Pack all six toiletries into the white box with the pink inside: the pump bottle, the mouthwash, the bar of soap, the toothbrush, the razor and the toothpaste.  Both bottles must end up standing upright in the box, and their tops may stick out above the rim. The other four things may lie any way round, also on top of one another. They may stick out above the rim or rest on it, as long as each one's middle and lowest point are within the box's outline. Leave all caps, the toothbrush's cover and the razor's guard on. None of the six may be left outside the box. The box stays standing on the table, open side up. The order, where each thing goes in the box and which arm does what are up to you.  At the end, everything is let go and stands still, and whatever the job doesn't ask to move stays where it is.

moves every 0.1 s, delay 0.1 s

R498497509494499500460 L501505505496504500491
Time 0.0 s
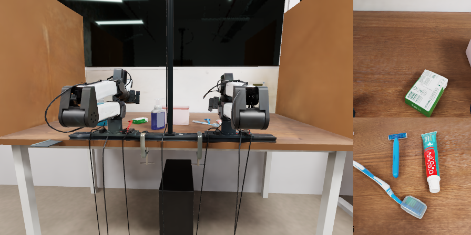C510 R557534488501554584599513491094 L434519498494529596600502506093

R495495518489499500460 L503510510492508500491
R492492525482498499465 L507514515488513501495
R493484530481498498483 L513513517487519502500
R494480535482499498492 L515509518488522503500
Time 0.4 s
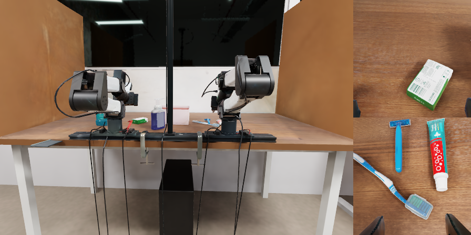C510 R555535493498568573599511492042 L433525501497541591600501503085

R494479537483499498500 L515500520491523504500
R493480535484498498500 L515496521493524505500
R493482534484498497500 L513496523493524506500
R492482534485498497500 L511496524494523507500
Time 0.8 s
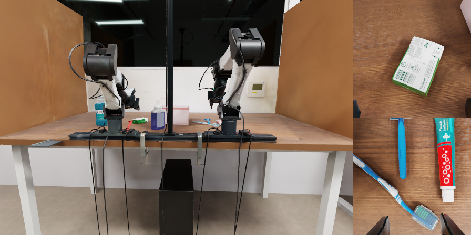C510 R553532503498585552599507491038 L435532505512559580599500485085

R492482534487498497500 L509496525495522507500
R495486526493499498500 L506492520499516506500
R495488523494499498500 L505492519500515506500
R495489519493499498500 L505494518499515506500
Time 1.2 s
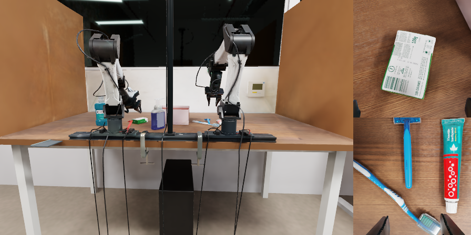C510 R552528511499593537600504492038 L437536511522570568595501468085

R494489522493498498500 L505496518498514506500
R496491517496499498500 L504493515500511504500
R496492515497499498500 L505493515501510504500
R496493513497499498500 L505493515501510503500
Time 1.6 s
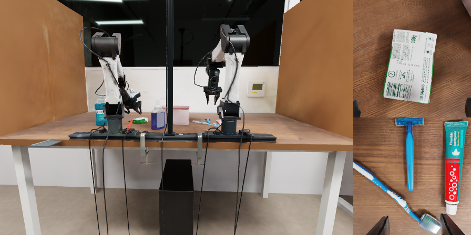C510 R551527515500596527600502493038 L437538514525575561592502460085

R496493515497499499500 L506495515501510503500
R496494514497499499500 L506495514501510504500
R496494514497499499500 L506495514500510504500
R496494514497498499500 L505495515500510504500
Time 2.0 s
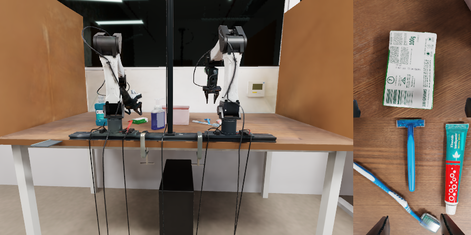C510 R550526517500598522600501493038 L437539516527578556589502454085

R496495511 L504493514502508503500
R496496508 L503492511503506502500
R497497506 L503491509504504502500
R497497506 L503491509504504502500
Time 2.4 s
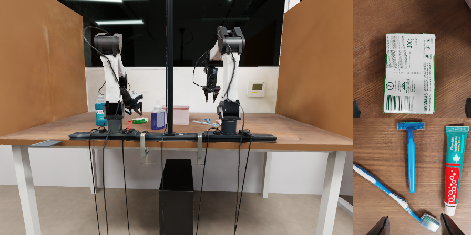C510 R550525519501598519600501493038 L438540517528580553587502450085

R497497506 L503491509504504501500
R497498504 L502491509504503501500
R499499502 L502493508503503501500
L502496505
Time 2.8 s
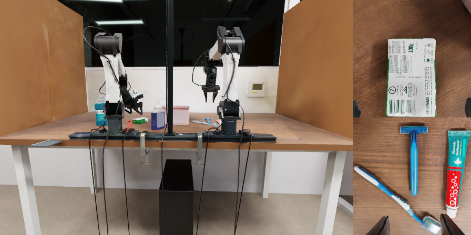C510 R549524520500598520600501494038 L438539518528579554586504448085

L502498503
hold
hold
hold
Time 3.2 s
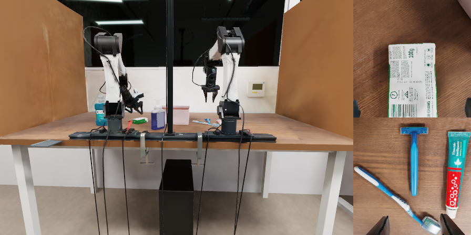C510 R549524521501598520600500495038 L439538519529579554585505447085

hold
R500509502 L501507502495499503500
R501519505500501500500 L503514504490499506500
R501528505 L503524506486498509500
R502535499497501499500 L500530507485496512500
R503534496496502499500 L499532508490495509500
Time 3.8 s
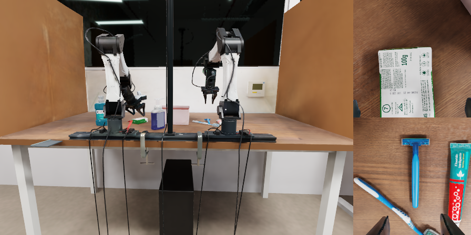C510 R549528524501597523600500495038 L442542522527585545582504443085

R503530497497502500500 L498531508494495507500
R503526497 L495520505498495504500
R503524496497502500500 L495510500498495503500
R504522495497502500500 L495503499499496502500
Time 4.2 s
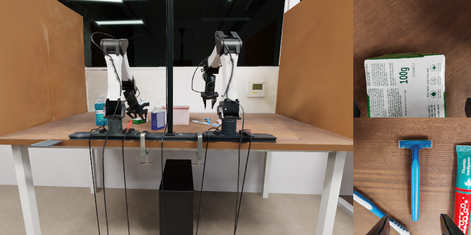C510 R549535526501597522600500495038 L443551524522589540582505443085

R504520494498502500500 L495503499499496502500
R504518494 L496503499499497501500
R504517493497502500500 L496503499499497501500
R504516494497502500500 L497503499500497501460
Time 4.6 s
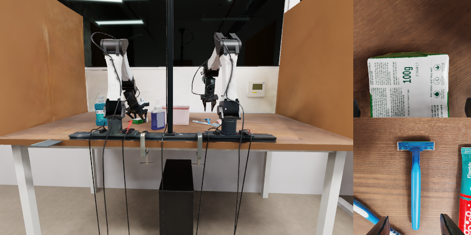C510 R549539526501597522600500495038 L443551524521589540583505444085

R504516494497502500500 L497503499500498501460
R504513493 L498504497499499501476
R504511493 L499504496499500500490
R504509493 L500494496499500500491
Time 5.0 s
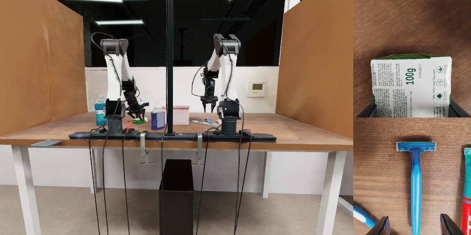C510 R549541526501598522600500495038 L442551525519589541584507446049

R504509493 L501483496499500500491
R504509493 L503470497499501500490
R504509493 L506457504
R503507494 L511448513506502500490
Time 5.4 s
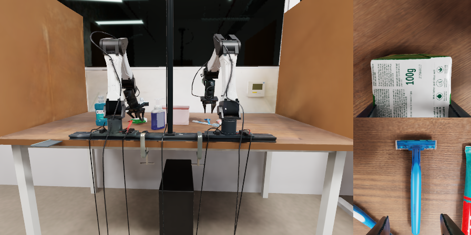C510 R549542526501598521600500495038 L442549521519592534584503446049

R502504497 L514443517508502500490
R502502499 L518446516508502499490
R502501500 L521449514507502499490
L526453513506501499490
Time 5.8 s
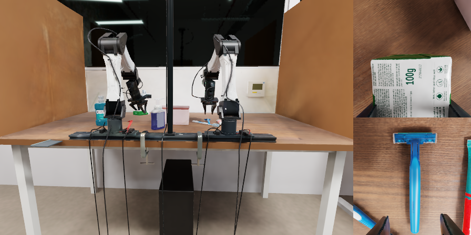C510 R549543525502598520600499494038 L447536523519592535583504444049

L529454513506501499490
L531457513506500499490
L532461513506500499490
L534467512505499499490
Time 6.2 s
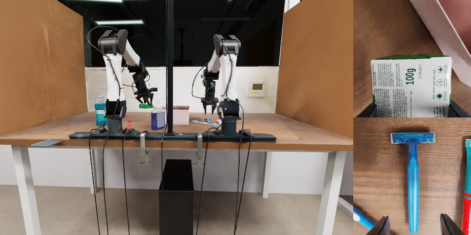C510 R549543525502598520600500494038 L456526526520591536581506441049

L535473511503499499490
L536479511
L537482511501499499490
L537483511
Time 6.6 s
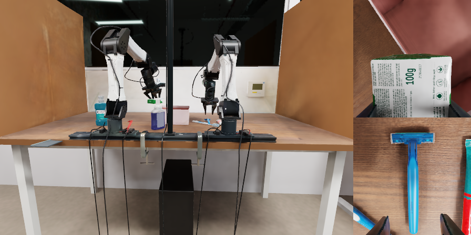C510 R549543525502598520600500494038 L469520528521591537579506440049

L538484511502499499490
L538486511
L539487511502499499490
L538489510
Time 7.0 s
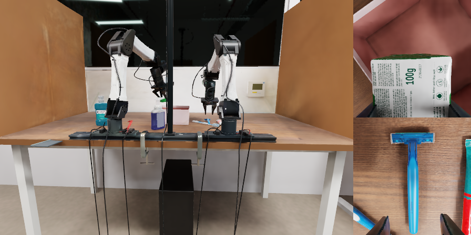C510 R549543525502598520600500494038 L482518531522591537579506438049

L538490510502500499490
L525491508
L522495507
L520497507
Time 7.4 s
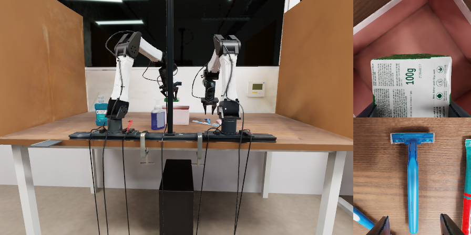C510 R549543525502598520600500494038 L493518533522591536578506438049

L523498508
L517495507
L512496508503500498490
L509497508504500498490
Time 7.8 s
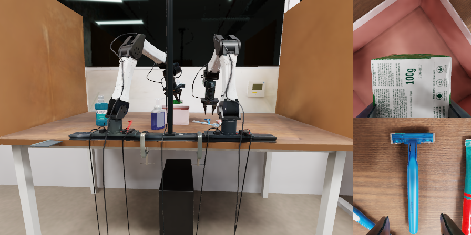C510 R549543525502598520600500494038 L498521533521591535578506438049

L509499507504501498490
L507502504
L506505502
L504508501
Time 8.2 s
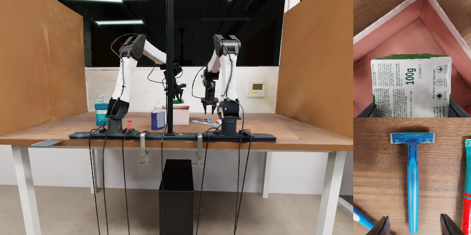C510 R549543525502598520600500494038 L500521535523590538578506438049

L504510499
L503509498
L502507498
L501504499
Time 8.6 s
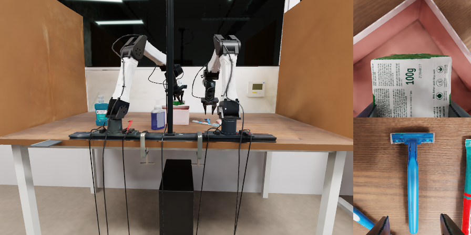C510 R549543525502598520600500494038 L502523535523590538578506438049

L500503499
L500502499
L500502499
L500502499
L500502499
hold
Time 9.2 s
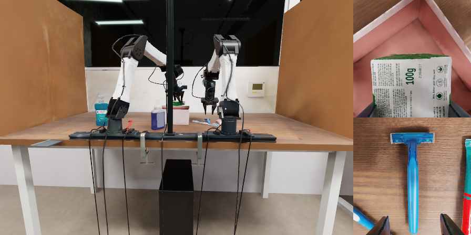C510 R549543525502598520600500494038 L502524535523590538578507438049

hold
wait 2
L500507501
L500515501
L500526499
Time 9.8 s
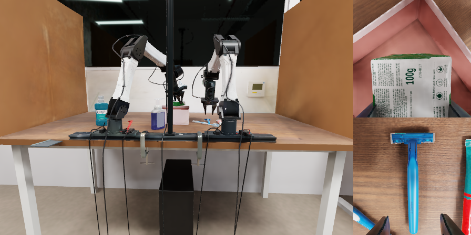C510 R549543525502598520600500494038 L502525536523589539578507438049

L500533498498500500490
R500506501 L501537497
R500512502 L502537496
R500519502499501500500 L502536495
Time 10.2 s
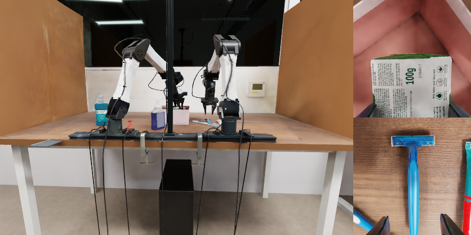C510 R549544526502598521600500494038 L502536536523589539578507438049

R501523501 L502534495
R501521501 L502527496
R501519501 L501521497
R500514501 L501511499
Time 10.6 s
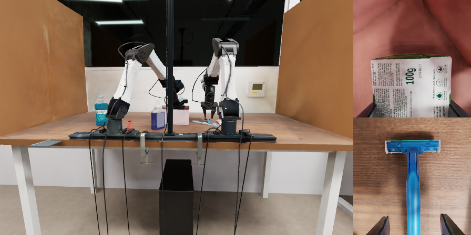C510 R549551527502598521600500493038 L503548535523590538578506437049

R500512500 L500504500
R500509499 L500500500
R500507499
R500504499
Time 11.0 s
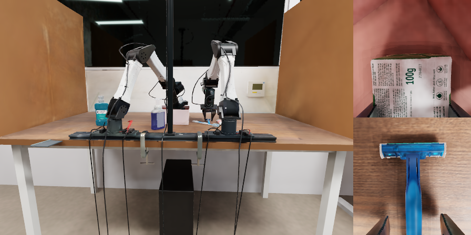C510 R549555527502598520600500493038 L503550534523590537578506437049

R500503499
L500499500500500499520
R500502499 L500499500500500499520
L500489499500501500513
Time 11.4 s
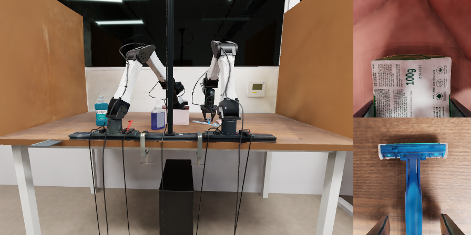C510 R549555528502598520600500493038 L503550534523590538578506437061

L499478498
R500501499500501500463 L499464498499502500500
R500501499500501500463 L504447504502503498500
R500501499500501500488 L508432509506503496500
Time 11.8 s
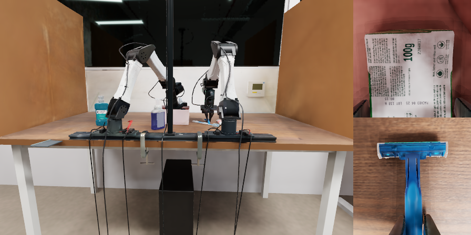C510 R549556527502598520600500493012 L501549531518593531577506437067

R500501500500500500491 L507428509507504495500
R500491500500499500491 L504432505506504496500
R499480500500498500491 L502437502505505497500
R497467501 L500439499505505497500
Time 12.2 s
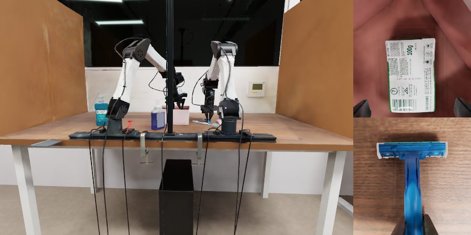C510 R549556527502598519600500492011 L501534531519593532576506436067

R494456505503496500491 L500439498505505497500
R490447514507495501491 L498440495505505496507
R486442519509495501491 L497441494505505496507
R480445517509494501491 L495444490504506496500
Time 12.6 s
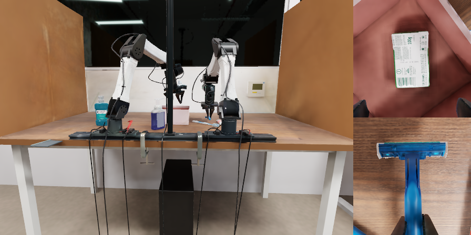C510 R550548524502599513600499493011 L499521529518594530575507434072

R476449515508493501491 L494445489504506496500
R474453513507494501491 L493448486504505496500
R473455513507495501491 L492450485504505496500
R470459513508496501491 L490453483504505496500
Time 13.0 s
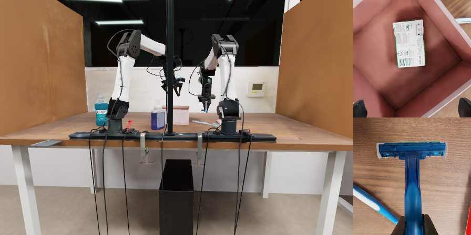C510 R544538526501599514600499498011 L495510524517594529573508432074

R470463512507496501491 L490455481504505496500
R470468510506497500491 L489458480504505496500
R471472510505497500491 L489460479504505496500
R471478509504498500491 L488463478503505496500
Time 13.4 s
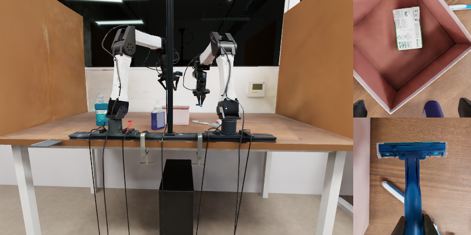C510 R535529528500599517600500502011 L490502518517594529572508431074

R472483508503498500491 L488466477503505496500
R472486507503498500491 L488469476503506496500
R472487507503498500491 L487472475503506497500
R473487507503498500491 L485477473501505498500
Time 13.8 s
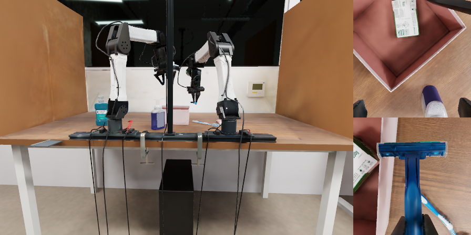C510 R527527529500598518600500505011 L486494511519594530570508429074

R474488507503498500491 L485483472500505499500
R474489507503498500491 L485487471500505499500
R475489506503497500491 L485489471499505499500
R475490506503497500491 L484490471499505499500
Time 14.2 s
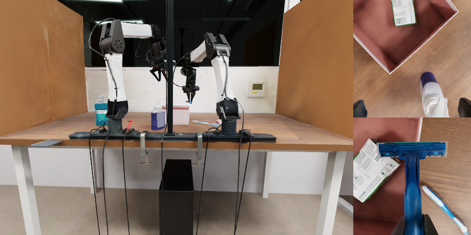C510 R520526530499598518600500507011 L481490504519593530569509428074

R476491505503498500491 L485491472499505499500
R475493505503498500491 L484492471499505499500
R477495505502498500491 L485493472499506499500
R480495505502498500491 L488494476500505499500
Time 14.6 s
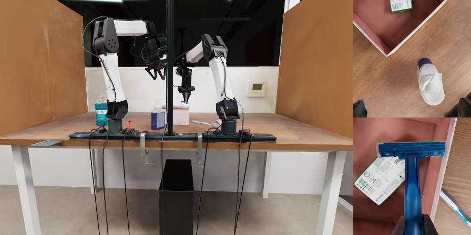C510 R513526531499598518600500509011 L475488497519594529568509427074

R485497504502498500491 L490495479500505499500
R488497503503498500491 L491497481499505500500
R489497504503498500491 L492498482499504500500
R490498504503498500491 L493498484499504500500
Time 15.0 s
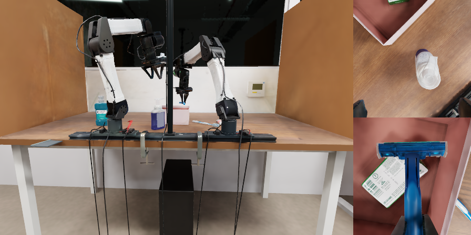C510 R510527531499598518600500509011 L472487492519594529566509426074

R490499503 L493498485499504500500
R490499502502498499491 L493497486499504499500
R490500502 L493497486499504499500
R491499502502498500491 L494497486499503499500
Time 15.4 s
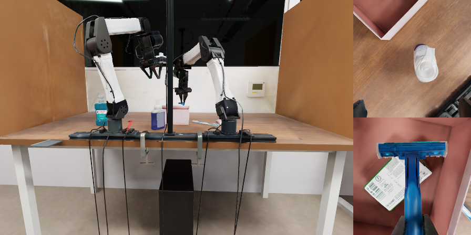C510 R509529532499598518600499510011 L471487489519594528565509425074

R492497503503498500491 L496498489499503499500
R493496502 L497498491
R494496501 L498499492499503500500
R495496500 L498499492
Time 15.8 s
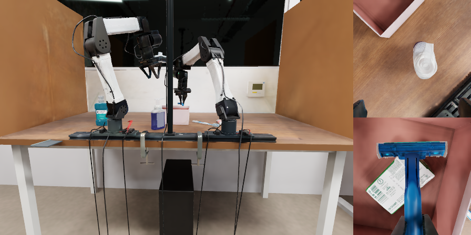C510 R508529532499598519599500510011 L470486488520594529565509425074

R495496500 L498499492
R495497500 L498499493
R497497501 L499498494
R499497501 L500499496
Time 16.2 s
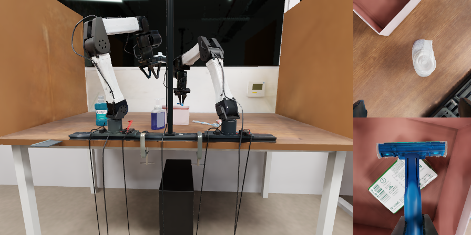C510 R507529532499598519599499511011 L469486487519594528564509424074

R500497501 L500499498
R499497501 L500500499
R499497501
R499497501
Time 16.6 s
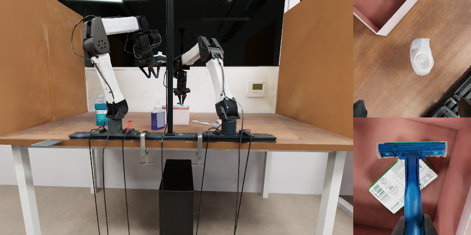C510 R507529532499598520599499511011 L469486486520594527563509423074

R499497501
R499497501
R499497501
R499497501
R499497501
R500498501
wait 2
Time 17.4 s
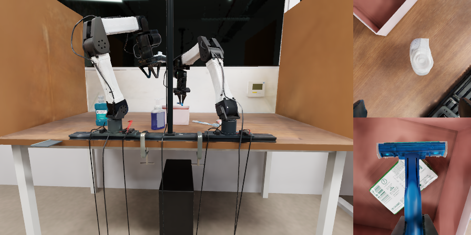C510 R507529532499598520599499512011 L469486486521594527563509423074

R497505503 L501509500
R495512506 L503518500499500500500
R496525507499501501491 L505527500499501501500
R500538505 L507531500498501501500
R505549500495501499491 L508533500498502501500
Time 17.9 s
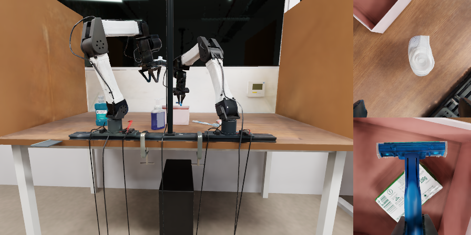C510 R504530536496597525599501512011 L469493486519595525562508422074

R510556495493501497491 L508534500499501501500
R511550493493501497491 L508534499499502501500
R510542493493500498491 L507534499498501501500
R510530493494501498491 L507533500498501502500
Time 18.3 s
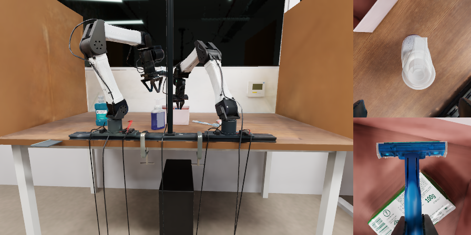C510 R503541537496597525599501512011 L471505485518596522560507420074

R510523493494501498491 L507533500
R510520492494500498491 L508535501499501502500
R510519492494500498491 L507537503
R510519493494500498491 L507534504
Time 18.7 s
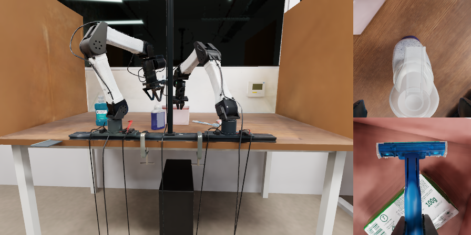C510 R504542537496597525599501512011 L473517485518596521558507419074

R510519493494500498491 L505531504
R508517493495500499514 L504519503
R504511495497500500514 L502510503
R500494498499500500511 L503504503
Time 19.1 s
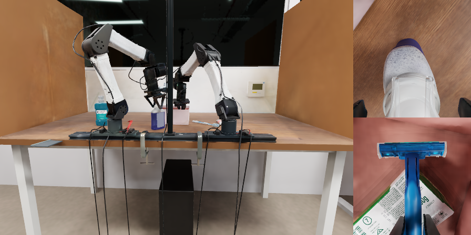C510 R506547536499598521599499511018 L474525485517597519557506418074

R499481500 L503503504
R498468502 L502503504
R495455508504500502500 L502503504
R495448509505500503500 L501503503500499501460
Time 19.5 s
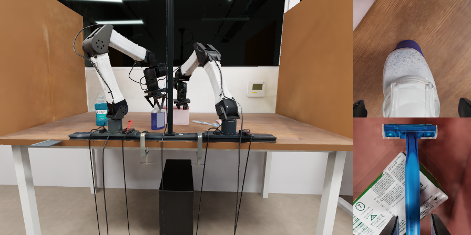C510 R508545533501599516599497511023 L475525486517597519558506418074

R496444508506500503500 L501503502500499501460
R500442505507498504500 L501502501500499500475
R504441503509496504500 L500501501500499500487
R512447497510493505514 L500491501500500500487
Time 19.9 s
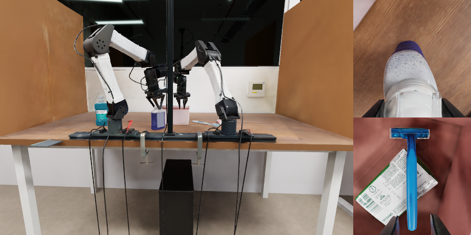C510 R508535533501599514599497512023 L475526486517597519558506419042

R518453493511490505514 L501481501500500500487
R524466485509489504506 L502468504
R525479482508488502500 L505455510502500498490
R524488481506487502500 L510448518505499495490
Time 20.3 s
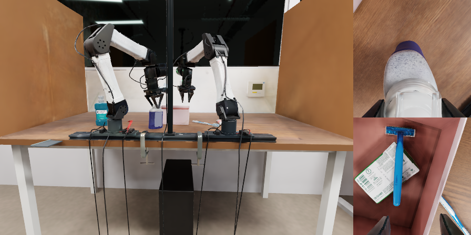C510 R515525530497598521598499520037 L473523484513598515558505419042

R524491480506487502500 L510447521505499495490
R523492481506487502500 L508451524504495496490
R521492482507487503500 L506453527504491497490
R519494483507487503500 L506457532504487496490
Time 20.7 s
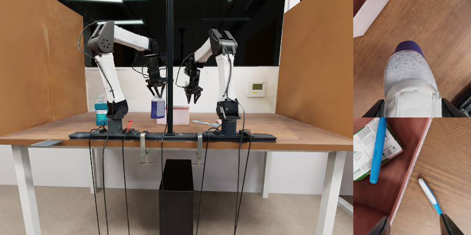C510 R524527524493597524595499530037 L476510488513598516559505420042

R519497484506487503500 L505459534504485496490
R517499484506487502500 L505464538504484497490
R516500485506488502500 L504468540504484497490
R514501486506488503500 L504473543504484498490
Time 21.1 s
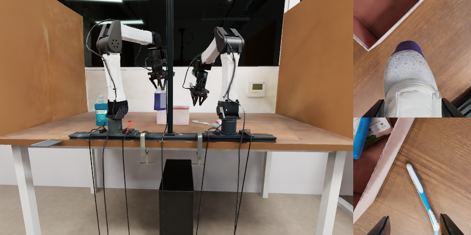C510 R531530519489596526592500540037 L479501498512598518569505428042

R514501487506488503500 L502476544504484498490
R512503488506488503500 L502480545504484498490
R511504488506488503500 L501483545504484498490
R510504489505489503500 L501485545504484498490
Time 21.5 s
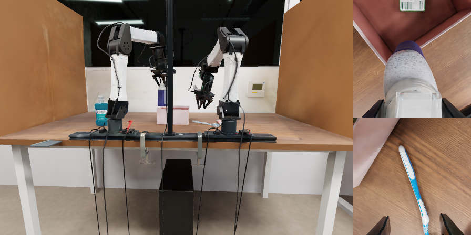C510 R537534514485595528588500548037 L481498511509598519579505439042

R509505489505489503500 L501487544504484498490
R508505491506489503500 L501488545505483498490
R507504491506489503500 L500489543505484498490
R505503493505490503500 L498489539505485498490
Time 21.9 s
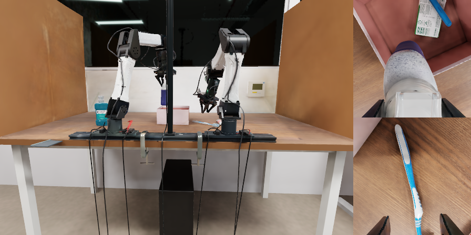C510 R542539511481594528583501555037 L484498524506598521587505452042

R501498496505493502500 L495488526504489499490
R501497497505494502500 L495490521504490499490
R501497498505495502500 L495491519504491499490
R502498497505495502500 L496492521504492499490
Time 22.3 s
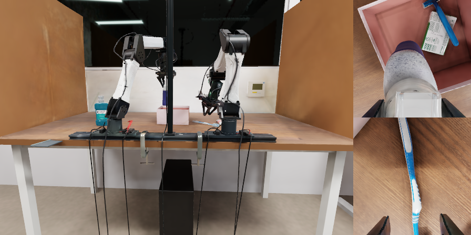C510 R544542508478594528580501561037 L485499531504598521592505461042

R501498498504495502500 L494493520504492499490
R501497498504496502500 L494492517504493499490
R500496500505496502500 L494491516504494499490
R500497499504497502500 L494489516505494499490
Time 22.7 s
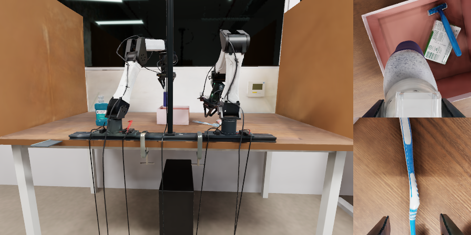C510 R546544507477593528577501563037 L485501535502598521594505466042

R500496499504497502500 L494490515504494499490
R500496499504497502500 L493491515504494500490
R499494500504498502500 L493489513504495499490
R498493501504498502500 L492488510504497499490
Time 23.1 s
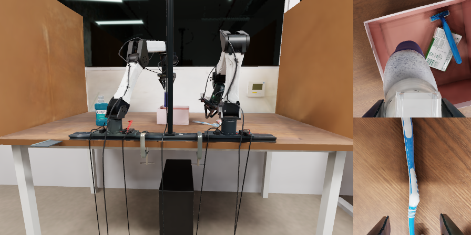C510 R547546506475593528576501565037 L486503538501598521595505469042

R498492502504499502500 L492487508504497499490
R498492502503499502500 L492486507504498499490
R497492502503500502500 L493486507504498499490
R497492502503500501500 L493486507504498499490
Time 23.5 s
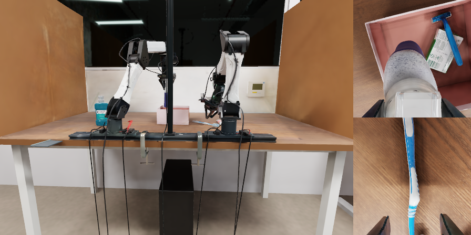C510 R547546506475593528575501566037 L486503538501598521595505470042

R498493502503500501500 L494489506504498499490
R498495501 L495494503
R499498500 L498496501
L499496500
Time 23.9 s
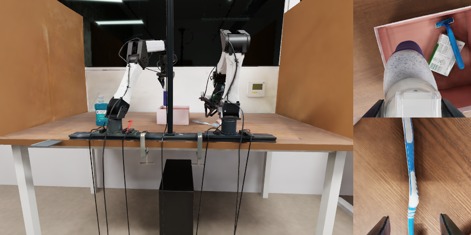C510 R546544507474592530575500566037 L484500540501597523596505472042

L500496500
L500496500
L500497500
L500497500
L500497499
L500497499
L500497499
L500497499
L500497499
L499505499
L499513500
R499507501 L497526498
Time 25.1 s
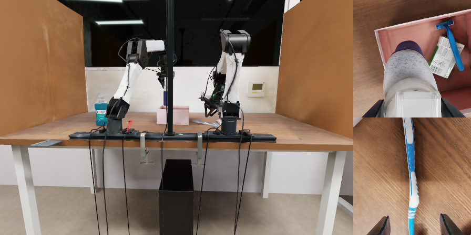C510 R546544507473591531575500566037 L485501541502597526596505472042

R497514502 L495536497498500502490
R496520503498500499500 L494542496497500503490
R494526502496500499500 L493541495497500503490
R493527501496499499500 L493539495498500502490
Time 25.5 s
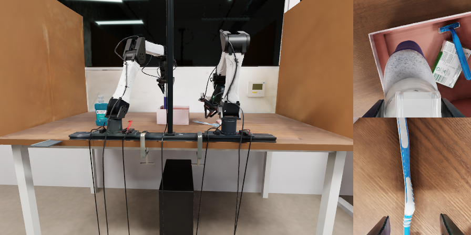C510 R546546509473590533575498566037 L484511541502596527596505473042

R494525501496500499500 L493537496
R496521500496500498500 L493531495
R496518500497500498500 L493527495498501502490
R497515500497500498500 L494517495
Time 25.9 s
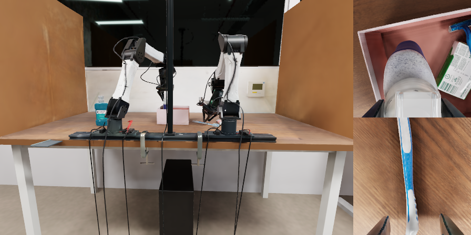C510 R544552510473591532575499566037 L483522541502596527596505474042

R498514499497500498500 L496509496
R499511498497500498500 L497504497
R500509498497500498500 L497503497
R500508498498500498500 L497504497
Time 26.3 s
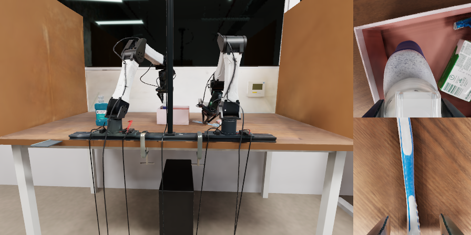C510 R543554511473591532575499566037 L483524541501597526596506474042

R500508498 L497504497
R500507498497500498500 L498505497499501501523
R500507498497500498500 L499504498499501501523
R500506499498500499464 L499493498499501500516
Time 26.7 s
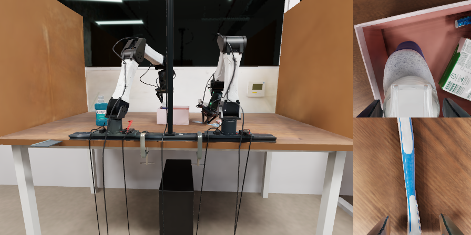C510 R543555510473591531575499566037 L482524540501596527596506473056

R500503501499500499464 L499486498
R500502501500500499488 L500474498
R501502501500500499490 L503461504501500500500
R501492501500500499490 L502460504502499500500
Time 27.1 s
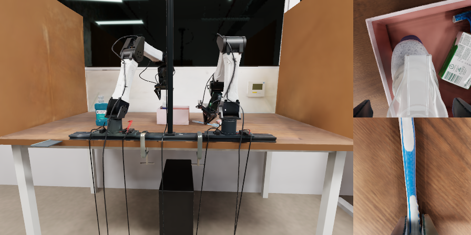C510 R543556510474592530575500566011 L481517539501597526596507472064

R501482500500500499490 L500463503502499500500
R500469502 L497466501502499501500
R500457506503500500491 L495466500
R499448513507500501491 L490468499502499501500
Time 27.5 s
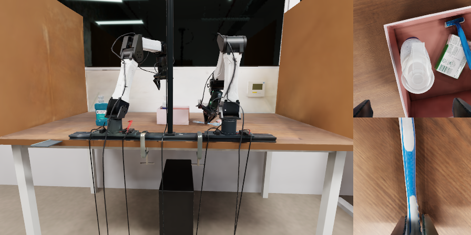C510 R544553507475594524575503566011 L480501538501596529596507473064

R498446516508500501491 L487470499503500500500
R496448513508500501491 L481475495505500500500
R494450512507500502491 L478471492508500499500
R491452513507501502491 L473471487507500500500
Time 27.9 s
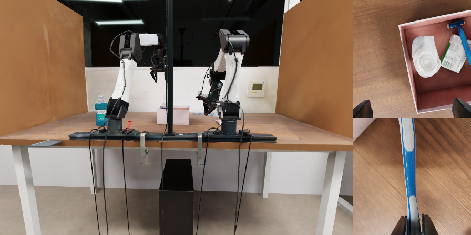C510 R543541508476594524575502566011 L475490537501594534596508474064

R489453514507502502491 L470478486503500501500
R485456515506504501491 L468491486500500503500
R482458515506506501491 L466500484497501504500
R480463517506507502491 L466503482497501504500
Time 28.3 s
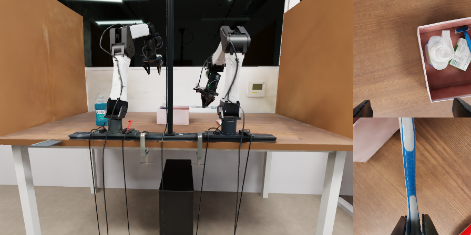C510 R539530511476594526576501565011 L464479532502590544597509477064

R479470516504509502491 L465503481497502503500
R478477516503509502491 L466505481495502503500
R477483516502509501491 L467507482492503503500
R478487515501510501491 L468511482492503502500
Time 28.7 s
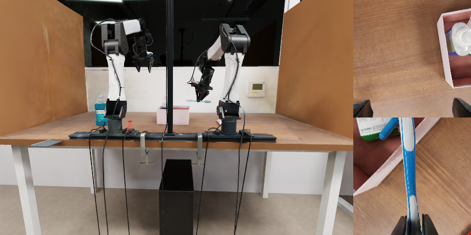C510 R531523516477593530579499561011 L450476526497589545597514479064

R479488516502510501491 L469513482493504501500
R479489516502510502491 L470512481495504500500
R479490517503509502491 L471509482497505499500
R479490518503509502491 L472509484498505498500
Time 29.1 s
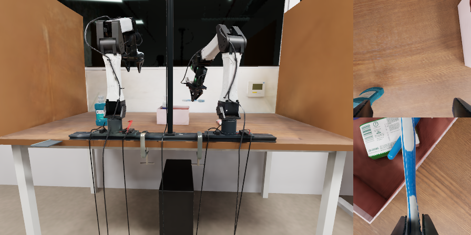C510 R524523519480593530583500556011 L436477519493590543597517481064

R480490517503508502491 L472509486499505498500
R480490517503508502491 L473510486499506498500
R480490517504508502491 L473510486499506497500
R480491517504508502491 L473509487499507497500
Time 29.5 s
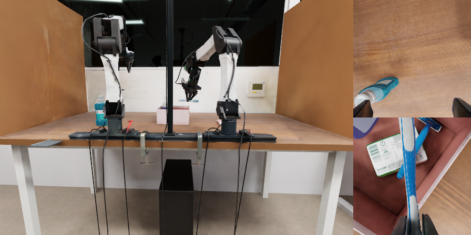C510 R517523523482593531586500550011 L423477512491589545597519483064

R481492517504507502491 L473509488499507497500
R482493516503507502491 L473509489499507496500
R482494516503507502491 L473509490500508496500
R483496515503507502491 L473509489500508496500
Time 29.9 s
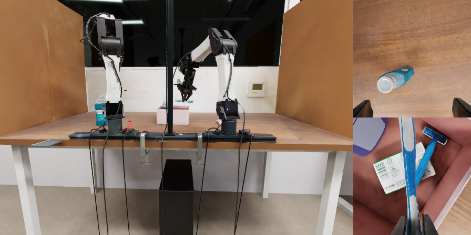C510 R510524526484593532589500545011 L410477505489588547597521485064

R484497515504506502491 L473508489500508495500
R486497513504506502491 L476508491501508495500
R489497512503505502491 L480508494501509494500
R492497510503504502491 L485508498501508494500
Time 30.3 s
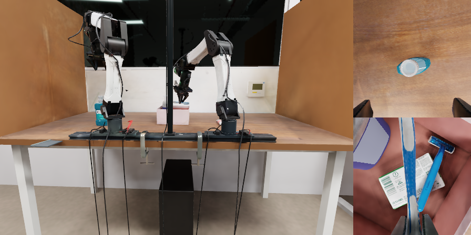C510 R506527529486593533591499541011 L398477498487586549596523485064

R494496510504504502491 L488509501500508493500
R495495508504503501491 L490508503500507493500
R496496506503502501491 L491506504501506493500
R496497505 L493504506502505494500
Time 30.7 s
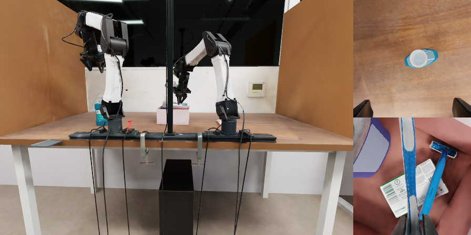C510 R504529530487593535593499538011 L392478495489587549596523482064

R497496505 L494502506502504494500
R497496505 L495502506502503494500
R497497505502501501491 L494502506502503494500
R497497505 L494503506502503494500
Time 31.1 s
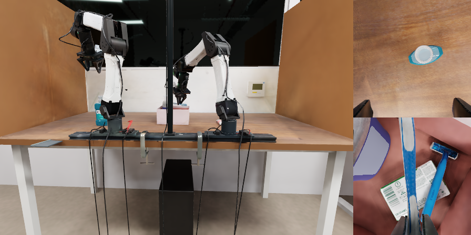C510 R503529531487593535593499537011 L390478494489586550595523481064

R497496504 L495503508501503494500
R497495504 L498503509501502493500
R498494504 L500503509501502493500
R498494504 L501503509501502493500
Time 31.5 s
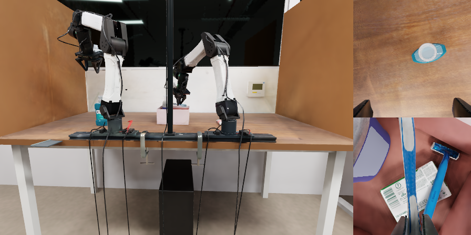C510 R503530531487593535593499537011 L388478493489586550595524480064

R499494503 L500503509501502493500
R498494503 L500503509501501493500
R499494503 L500503508501501495500
R499495503 L501501505501501497500
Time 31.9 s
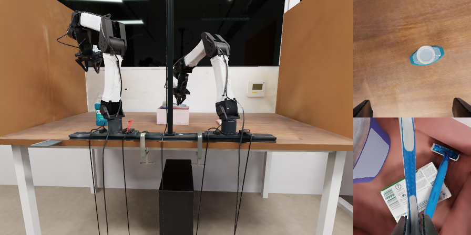C510 R503530531487593536593499537011 L388479494493586550596520479064

R499495502 L501499503
R499495502
R499495502
R499495502
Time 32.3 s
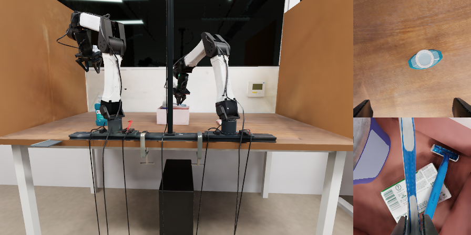C510 R503530531487592536593499537011 L388479495495586551596519479064

R500497501
hold
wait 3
R495503499 L501511502499499499500
R490507499500499501491 L503521505497499498500
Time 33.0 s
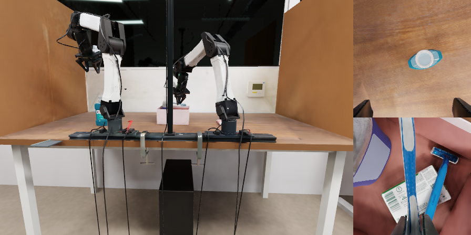C510 R502529532486592537593499537011 L388479496495586551596518479064

R493519499 L504535507495498497500
R499532498498497500491 L507542507494498496500
R507546494495498498491 L508545506493497497500
R513555490493498497491 L509544505492497497500
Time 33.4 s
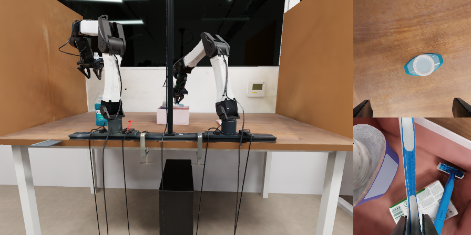C510 R499530535483589542593500537011 L388489499498587548596514478064

R513550490493498497491 L509543505492497497500
R513542490493499497491 L507544505492496497500
R513534490493499496491 L506545506493496497500
R513532489492499496491 L507548506492497497500
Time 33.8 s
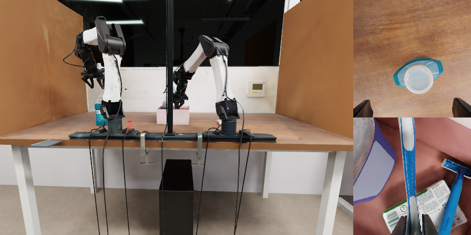C510 R499537534482588543592500539011 L390501503501590544597510478064

R512530489492499496491 L506546506493497497500
R512530489491500496491 L506544505494497498500
R512530489491500496491 L504530501495498499500
R512529489492500496491 L504519497496498499500
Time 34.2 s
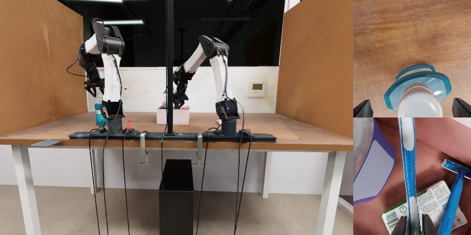C510 R499538534481588543592500539011 L391513507502591541597507479064

R511526489493500496514 L503512497497499500500
R505511495497500498514 L503511497497499501500
R498485501501499501511 L503510497497499501500
R497472502 L502509496497499501500
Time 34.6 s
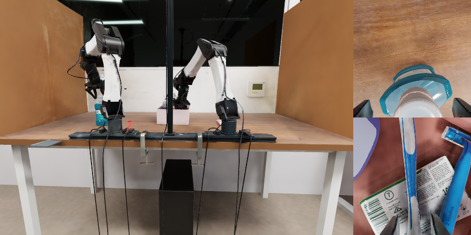C510 R503547531486593535592499538023 L392515507502592540598506479064

R496456505503500502500 L501507497498499500460
R493441512506500503500 L500504498499500501460
R495432513506503504500 L501502500500500501476
R499430513505506503500 L501501499500500500489
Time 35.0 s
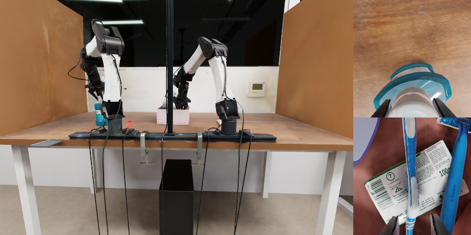C510 R505541528489595528592499539023 L392517506502592538598506480032

R511437509504508503527 L501491499499501500489
R520445508504510503527 L502480499499502500489
R531458504502511502512 L505467502500504501490
R534466503502510502500 L506454508503505502490
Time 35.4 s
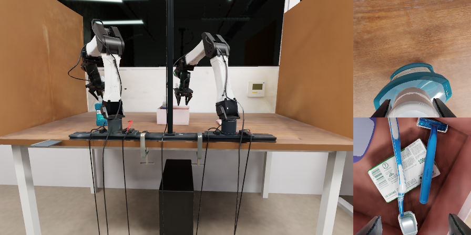C510 R510529528493597524594499533050 L394516504504594534598503480032

R536474501502510502500 L509449514506506504490
R536478499502509502500 L515450513506506503490
R537484495500508502500 L522456511505505502490
R538491491498507501500 L525457511506504502490
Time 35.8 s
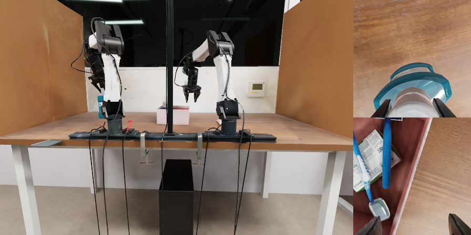C510 R523525528497598522598498521050 L399505506506594533596504473032

R538496490497507501500 L529460511506503502490
R536498490497506501500 L532460509506503502490
R535500491497506501500 L535461508507503502490
R535502491498506501500 L536464508507502502490
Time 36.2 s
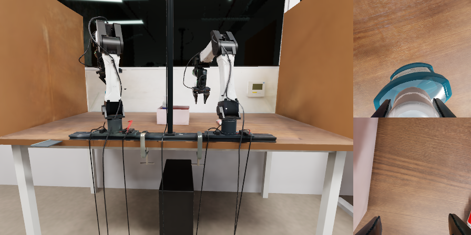C510 R538527525500599514599499511050 L409498508508595531594503466032

R534504491498506501500 L537467508507501502490
R533506491498506501500 L537470507506501501490
R530507494498505501500 L537472506506501501490
R527509495498505501500 L537473505506500500490
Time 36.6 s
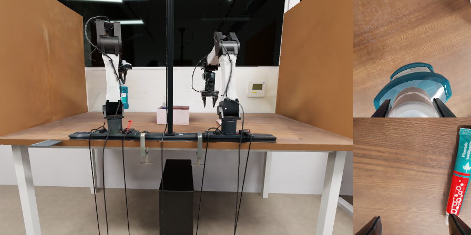C510 R550532522501600507600499502050 L422493511509594532592505460032

R522510497499504501500 L538474505506500500490
R519513497498503501500 L538475505506500500490
R515514497498503501500 L538476506506500500490
R513514498497502501500 L537478506505500500490
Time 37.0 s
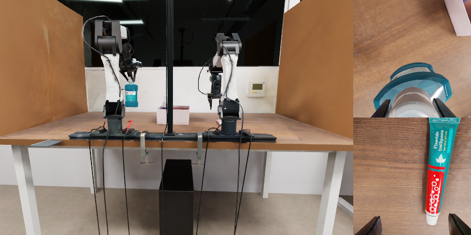C510 R559536520501600504600499496050 L437490513510594532589506455032

R510512498498502501500 L537481508505500500490
R509511500499502501500 L536486509504500499490
R507509500499502501500 L537488510503500499490
R506508500 L537486511504500499490
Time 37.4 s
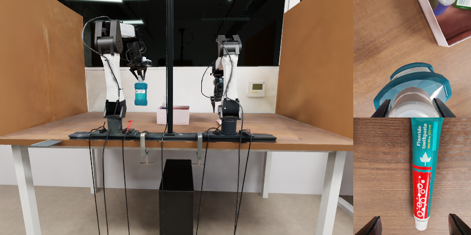C510 R563540519501600500600499492050 L450488513511594531587506451032

R505507500 L538486513505500499490
R504506500500501501500 L538486513505500499490
R503505501 L540487514505500499490
R501504501 L539489514506501498490
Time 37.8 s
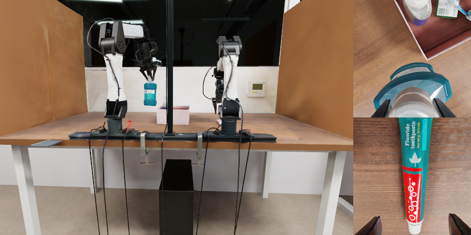C510 R566542519501600499600499491050 L464489515512595530585506447032

R500503501 L535489513506501498490
R500502501 L521488510505499498490
R499501502 L517489510505499498490
R499501502 L516490510505499498490
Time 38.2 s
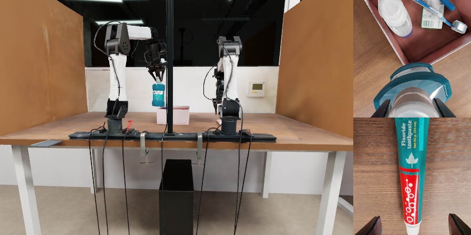C510 R566543518501600498600499491050 L474490517512595529583506444032

R499501502 L518491510506500498490
R499501502 L517492510505501498490
L513491509505500498490
L511490509505500498490
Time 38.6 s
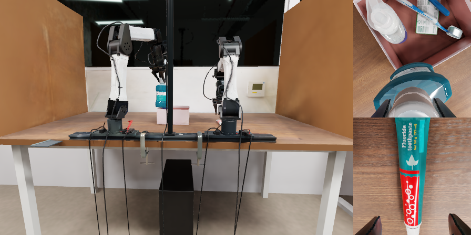C510 R566543519500600499600499491050 L479492517513595529582507444032

L511489509506500498490
L510489509505500498490
L510489509505500498490
L509489509505500497490
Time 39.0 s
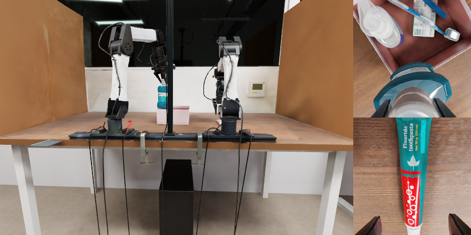C510 R566543519500600499600500491050 L482493518512595529582507443032

L507487509505500497490
L505486508505500497490
L504486507505500498490
L504486507505500498490
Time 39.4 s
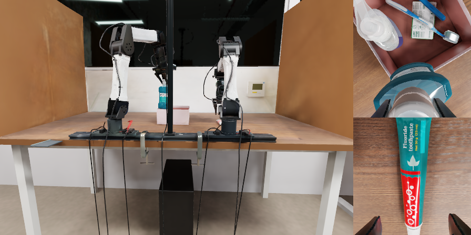C510 R566543519500600499600500491050 L483494518513595530582507443032

L504486507505500498490
L503486507505500497490
L502488505504500498490
L501493503
L500495502
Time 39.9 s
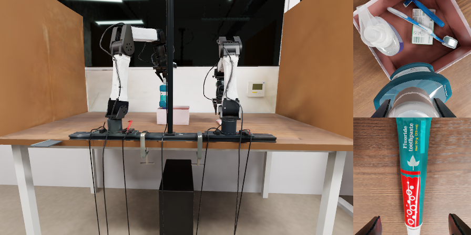C510 R566543519500600499600500491050 L484491520514593533582507443032

hold
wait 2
R500507499 L500507500
R501515499 L501516499501500499490
R500524498498501500500 L499529499500499498490
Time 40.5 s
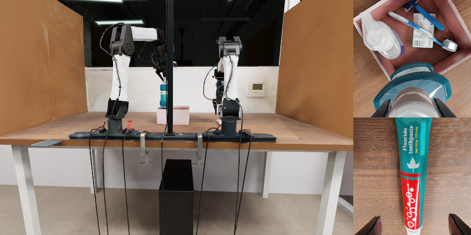C510 R566544519500600500600500491050 L485491521516592535582508443032

R500529497 L494538493
R500527498 L492537492
R500523497499501499500 L492535493
R500513499 L492534494
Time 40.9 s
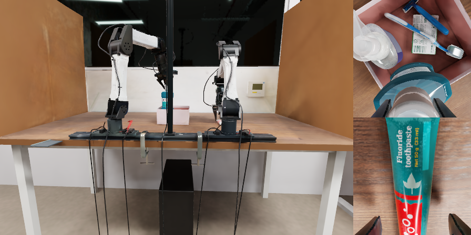C510 R566554519500600499600500491050 L486503522516592535582507443032

R500505498 L492535493
L492530493
L491525492
L491514493
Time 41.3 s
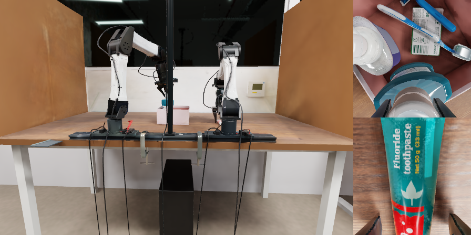C510 R566556518500600499600500491050 L486514522516592535582507443032

L491506494
R500500500500501499460 L492501494
R500500500500501499460 L493500495
R500500500500501499482 L493500495
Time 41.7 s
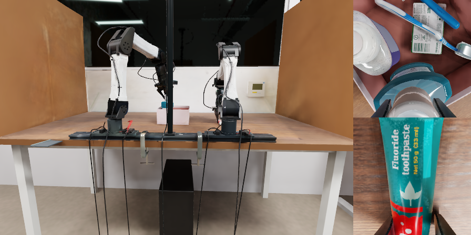C510 R566556519500600499600499491026 L486516522516593534582507443032

R500500500500501499487 L493500495
R499490500500501500487 L494501495500500499527
R498480500500501500487 L497502496500501499527
R495467503 L499494497499501500517
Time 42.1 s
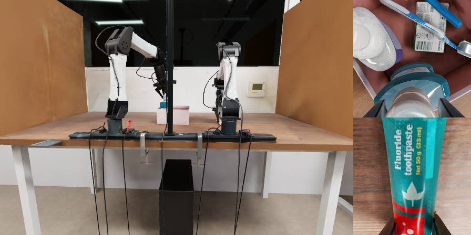C510 R566556518500600497599500490024 L484515521516592537583507444049

R493454510504500499490 L499489496497501501500
R487446519508500499490 L498476498497501501500
R482443521510500499490 L500462504
R476448520509500499490 L493461507
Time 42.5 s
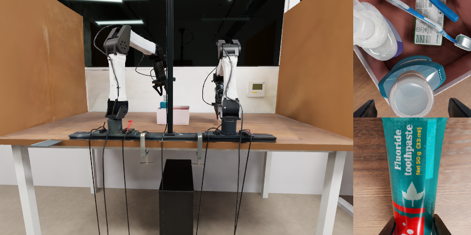C510 R564547516500600492599499489024 L482509520516592535582507444058

R473452517508500499490 L486467507
R468456517507500499490 L476479507499501500512
R466458516507501499490 L471487507500501499512
R463462517508502500490 L467494506500502499506
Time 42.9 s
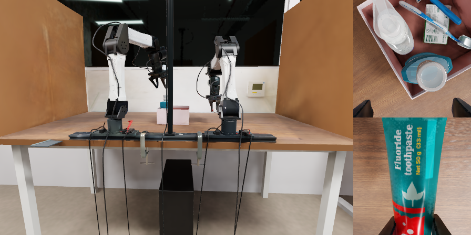C510 R555537519500600493600499491024 L476499522515592535584507446066

R462467515507502500490 L466498503500503499500
R461472514506502500490 L466506500498504500500
R460476513505502500490 L467513499496505501500
R459482513503503500490 L468516499496505501500
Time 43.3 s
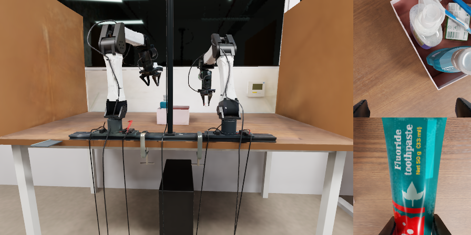C510 R543529522500600497600499492024 L463497524516591539585508447069

R459486511502503500490 L469517499496505500500
R458487512502503500490 L471518499497505500500
R458488511503502500490 L472518501498505499500
R457489512503502500490 L474520501498504499500
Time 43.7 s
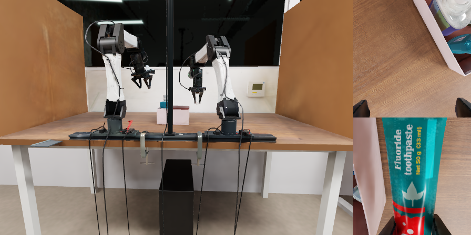C510 R529527525501600497600499491024 L450501525515592537584507447069

R458489511503502500490 L475520501498504499500
R471491509503502500490 L486516500498504499500
R474492507503502500490 L489515500498504499500
R476492507502502500490 L490515500498504498500
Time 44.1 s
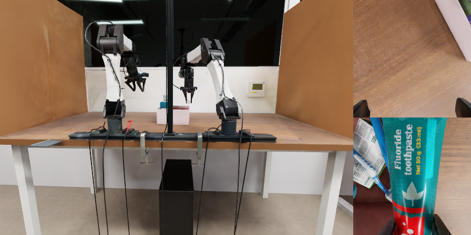C510 R518526527501600497600499491024 L441505526515592537584508446069

R474493508 L488517500497503498500
R479494506 L493515500497503499500
R484497504 L496515500497503499500
R488498504 L496516500497502498500
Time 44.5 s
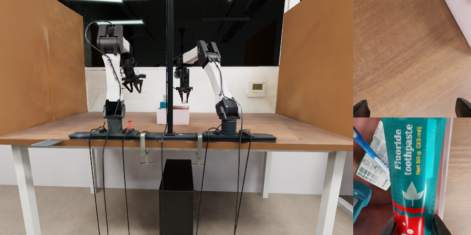C510 R512526528501600497599499490024 L437507526516591538583508445069

R488499504 L495516499496502498500
R488500504 L496516499496502498500
R488500505503500501490 L498515500496502498500
R488499505504500501490 L498517500496501498500
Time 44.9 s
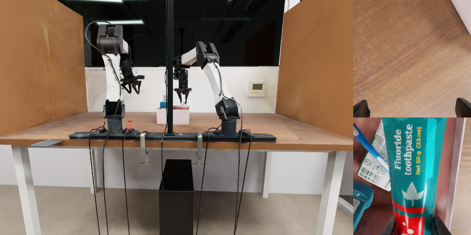C510 R510528528502600496599498489024 L434508526516591538583509445069

R488500504503499500490 L497517500496501498500
R490500502 L498516499495501498500
R492499502 L501514499495501498500
R494497503 L503513500495501498500
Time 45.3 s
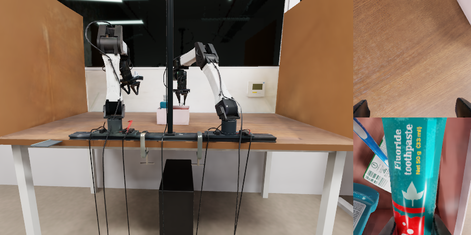C510 R508530528501600496599498489024 L433509527516591538583509445069

R495494504 L503513500495501498500
R495494504503500500490 L503513500495501497500
R495494504503499500490 L503513500495501497500
R496495503 L503511500496501498500
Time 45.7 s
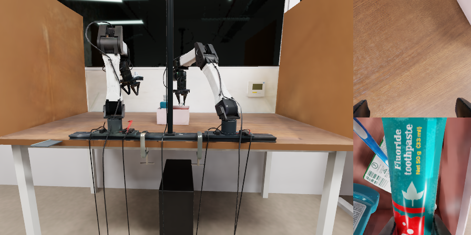C510 R507530528501600496599498489024 L433511527516591537583508444069

R497496503 L502507499
R499497502 L501504499
R500498502 L501502499
hold
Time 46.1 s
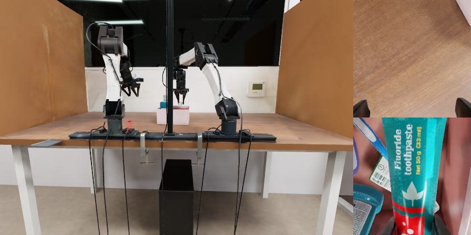C510 R506529529501600499599499490024 L433512527518592535582505444069

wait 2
R499506500
R498512500
R497523502499500501490
R499533500
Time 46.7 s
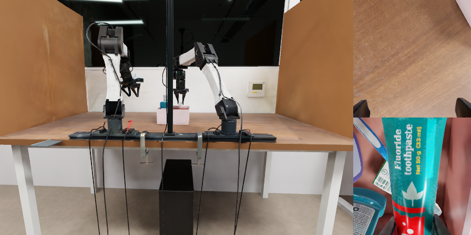C510 R505529531500600501599500490024 L433513527518592535582505444069

R500539498496500499490
R500539498496500499490
R501531497496500499490
R502524496496500500490
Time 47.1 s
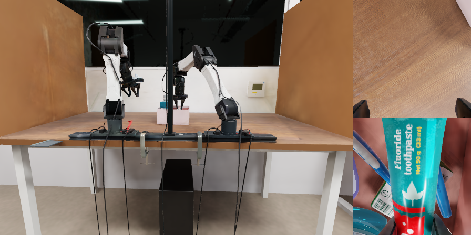C510 R504540533500600502599500490024 L433513527518592535582505444069

R502516495497500500490
R502511494
R503508494497500500490
R503507494497500500490
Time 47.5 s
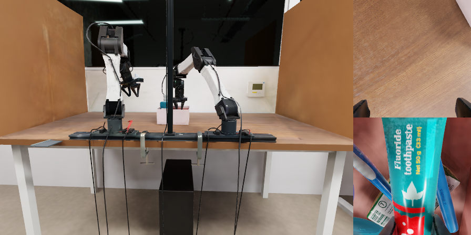C510 R504543534500600501599500490024 L433513527518592535582505444069

R503507494497500500490
R503507494497500500490
R502506495497500500514
R501504497498500500514
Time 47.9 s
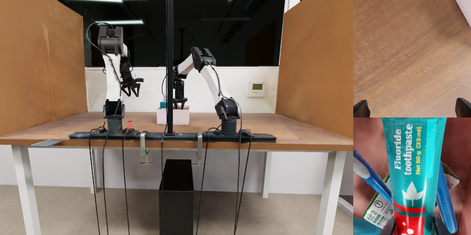C510 R504544533501600500599499490025 L433513527518592535582505444069

R501493498499500501510
R501483498
R500469500
R498456505
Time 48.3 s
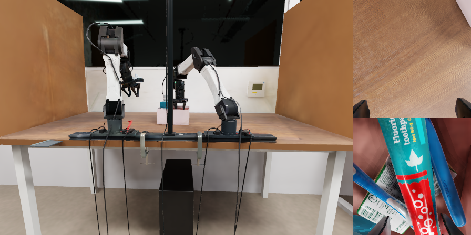C510 R505543531502600496599497490037 L433513527518592535582505444069

R496449510507500502500
R497449508508500502500
R497448507512500501500
R496444506517500501500
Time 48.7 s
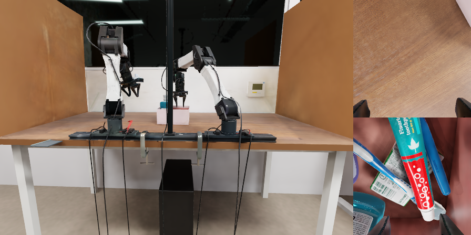C510 R505532531502600497599498490037 L433513527518592535582505444069

R496438503520500500500
R497431501522500500500
R498431500522501500500
R498434499521502500500
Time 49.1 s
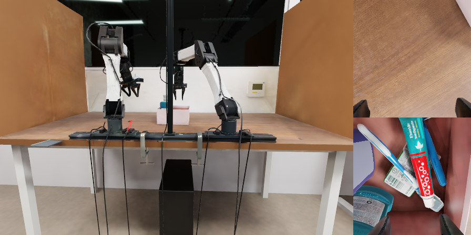C510 R503520531502599510600499491037 L433513527518592535582505444069

R497436495521502499540
R495437493521502499540
R493438488522502500535
R491440485522502500518
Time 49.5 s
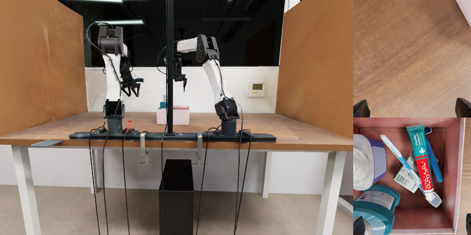C510 R500507529504597525600498492080 L433513527518592535582505444069

R493451485519503500508
R496464488516504500500
R500474492512504500500
R503480492510504500500
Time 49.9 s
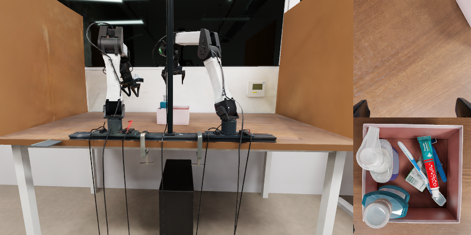C510 R496497524504592539600499493093 L433513527518592535582505444069

R502480493509503501500
R502479492509503501500
R501477492509502502500
R501478492509502502500
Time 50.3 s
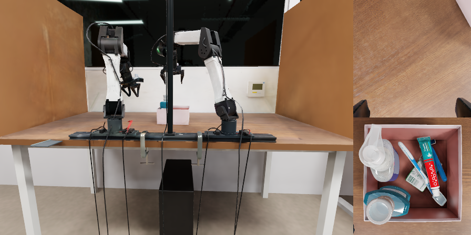C510 R494497522506590542600498492093 L433513527518592535582505444069

R503479495508502502500
R504481497507502501500
R505482498506502501500
R505482498506502502500
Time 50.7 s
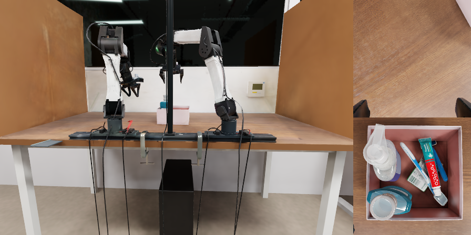C510 R494496521506589544600498491093 L433513527518592535582505444069

R504483498505502502500
R505483498505501502500
R504484498505501502500
R503488498503501501500
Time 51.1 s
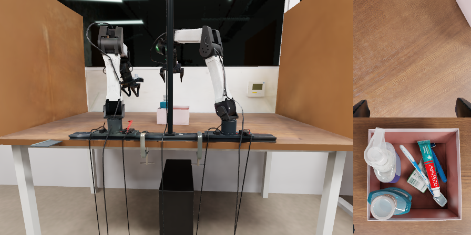C510 R494494521505588547600499490093 L433513527518592535582505444069

R501495499
hold
hold
hold
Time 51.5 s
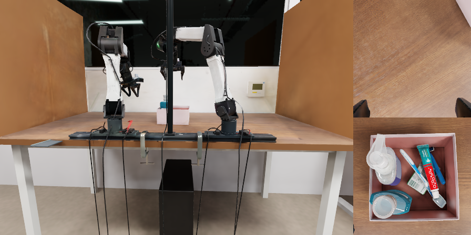C510 R495491520505587549599500490093 L433513527518592535582505444069

R499501501
R498501501
R498502502
R498503501
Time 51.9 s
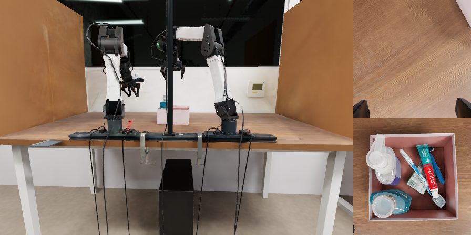C510 R495491520505587549599500490093 L433513527518592535582505444069

R499503501
R499504501
R499503501
R499502500
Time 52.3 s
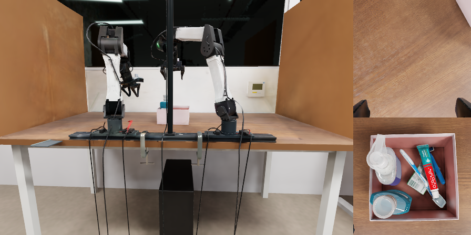C510 R495491520505587549599500490093 L433513527518592535582505444069

hold
hold
hold
hold
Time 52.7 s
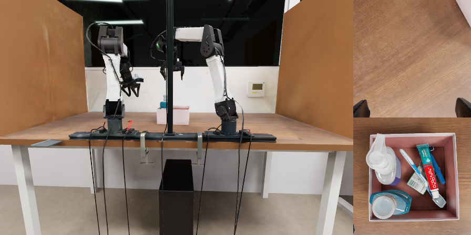C510 R495491520505587549599500490093 L433513527518592535582505444069

hold
hold
hold
hold
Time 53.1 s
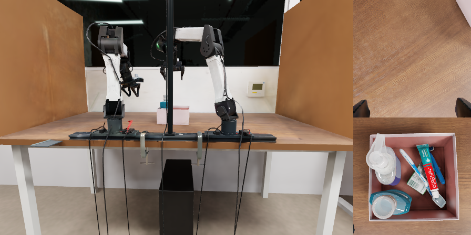C510 R495491520505587549599500490093 L433513527518592535582505444069

hold
hold
hold
hold
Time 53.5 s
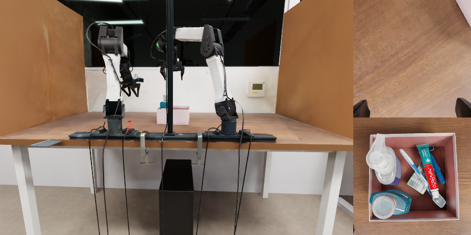C510 R495491520505587549599500490093 L433513527518592535582505444069

done
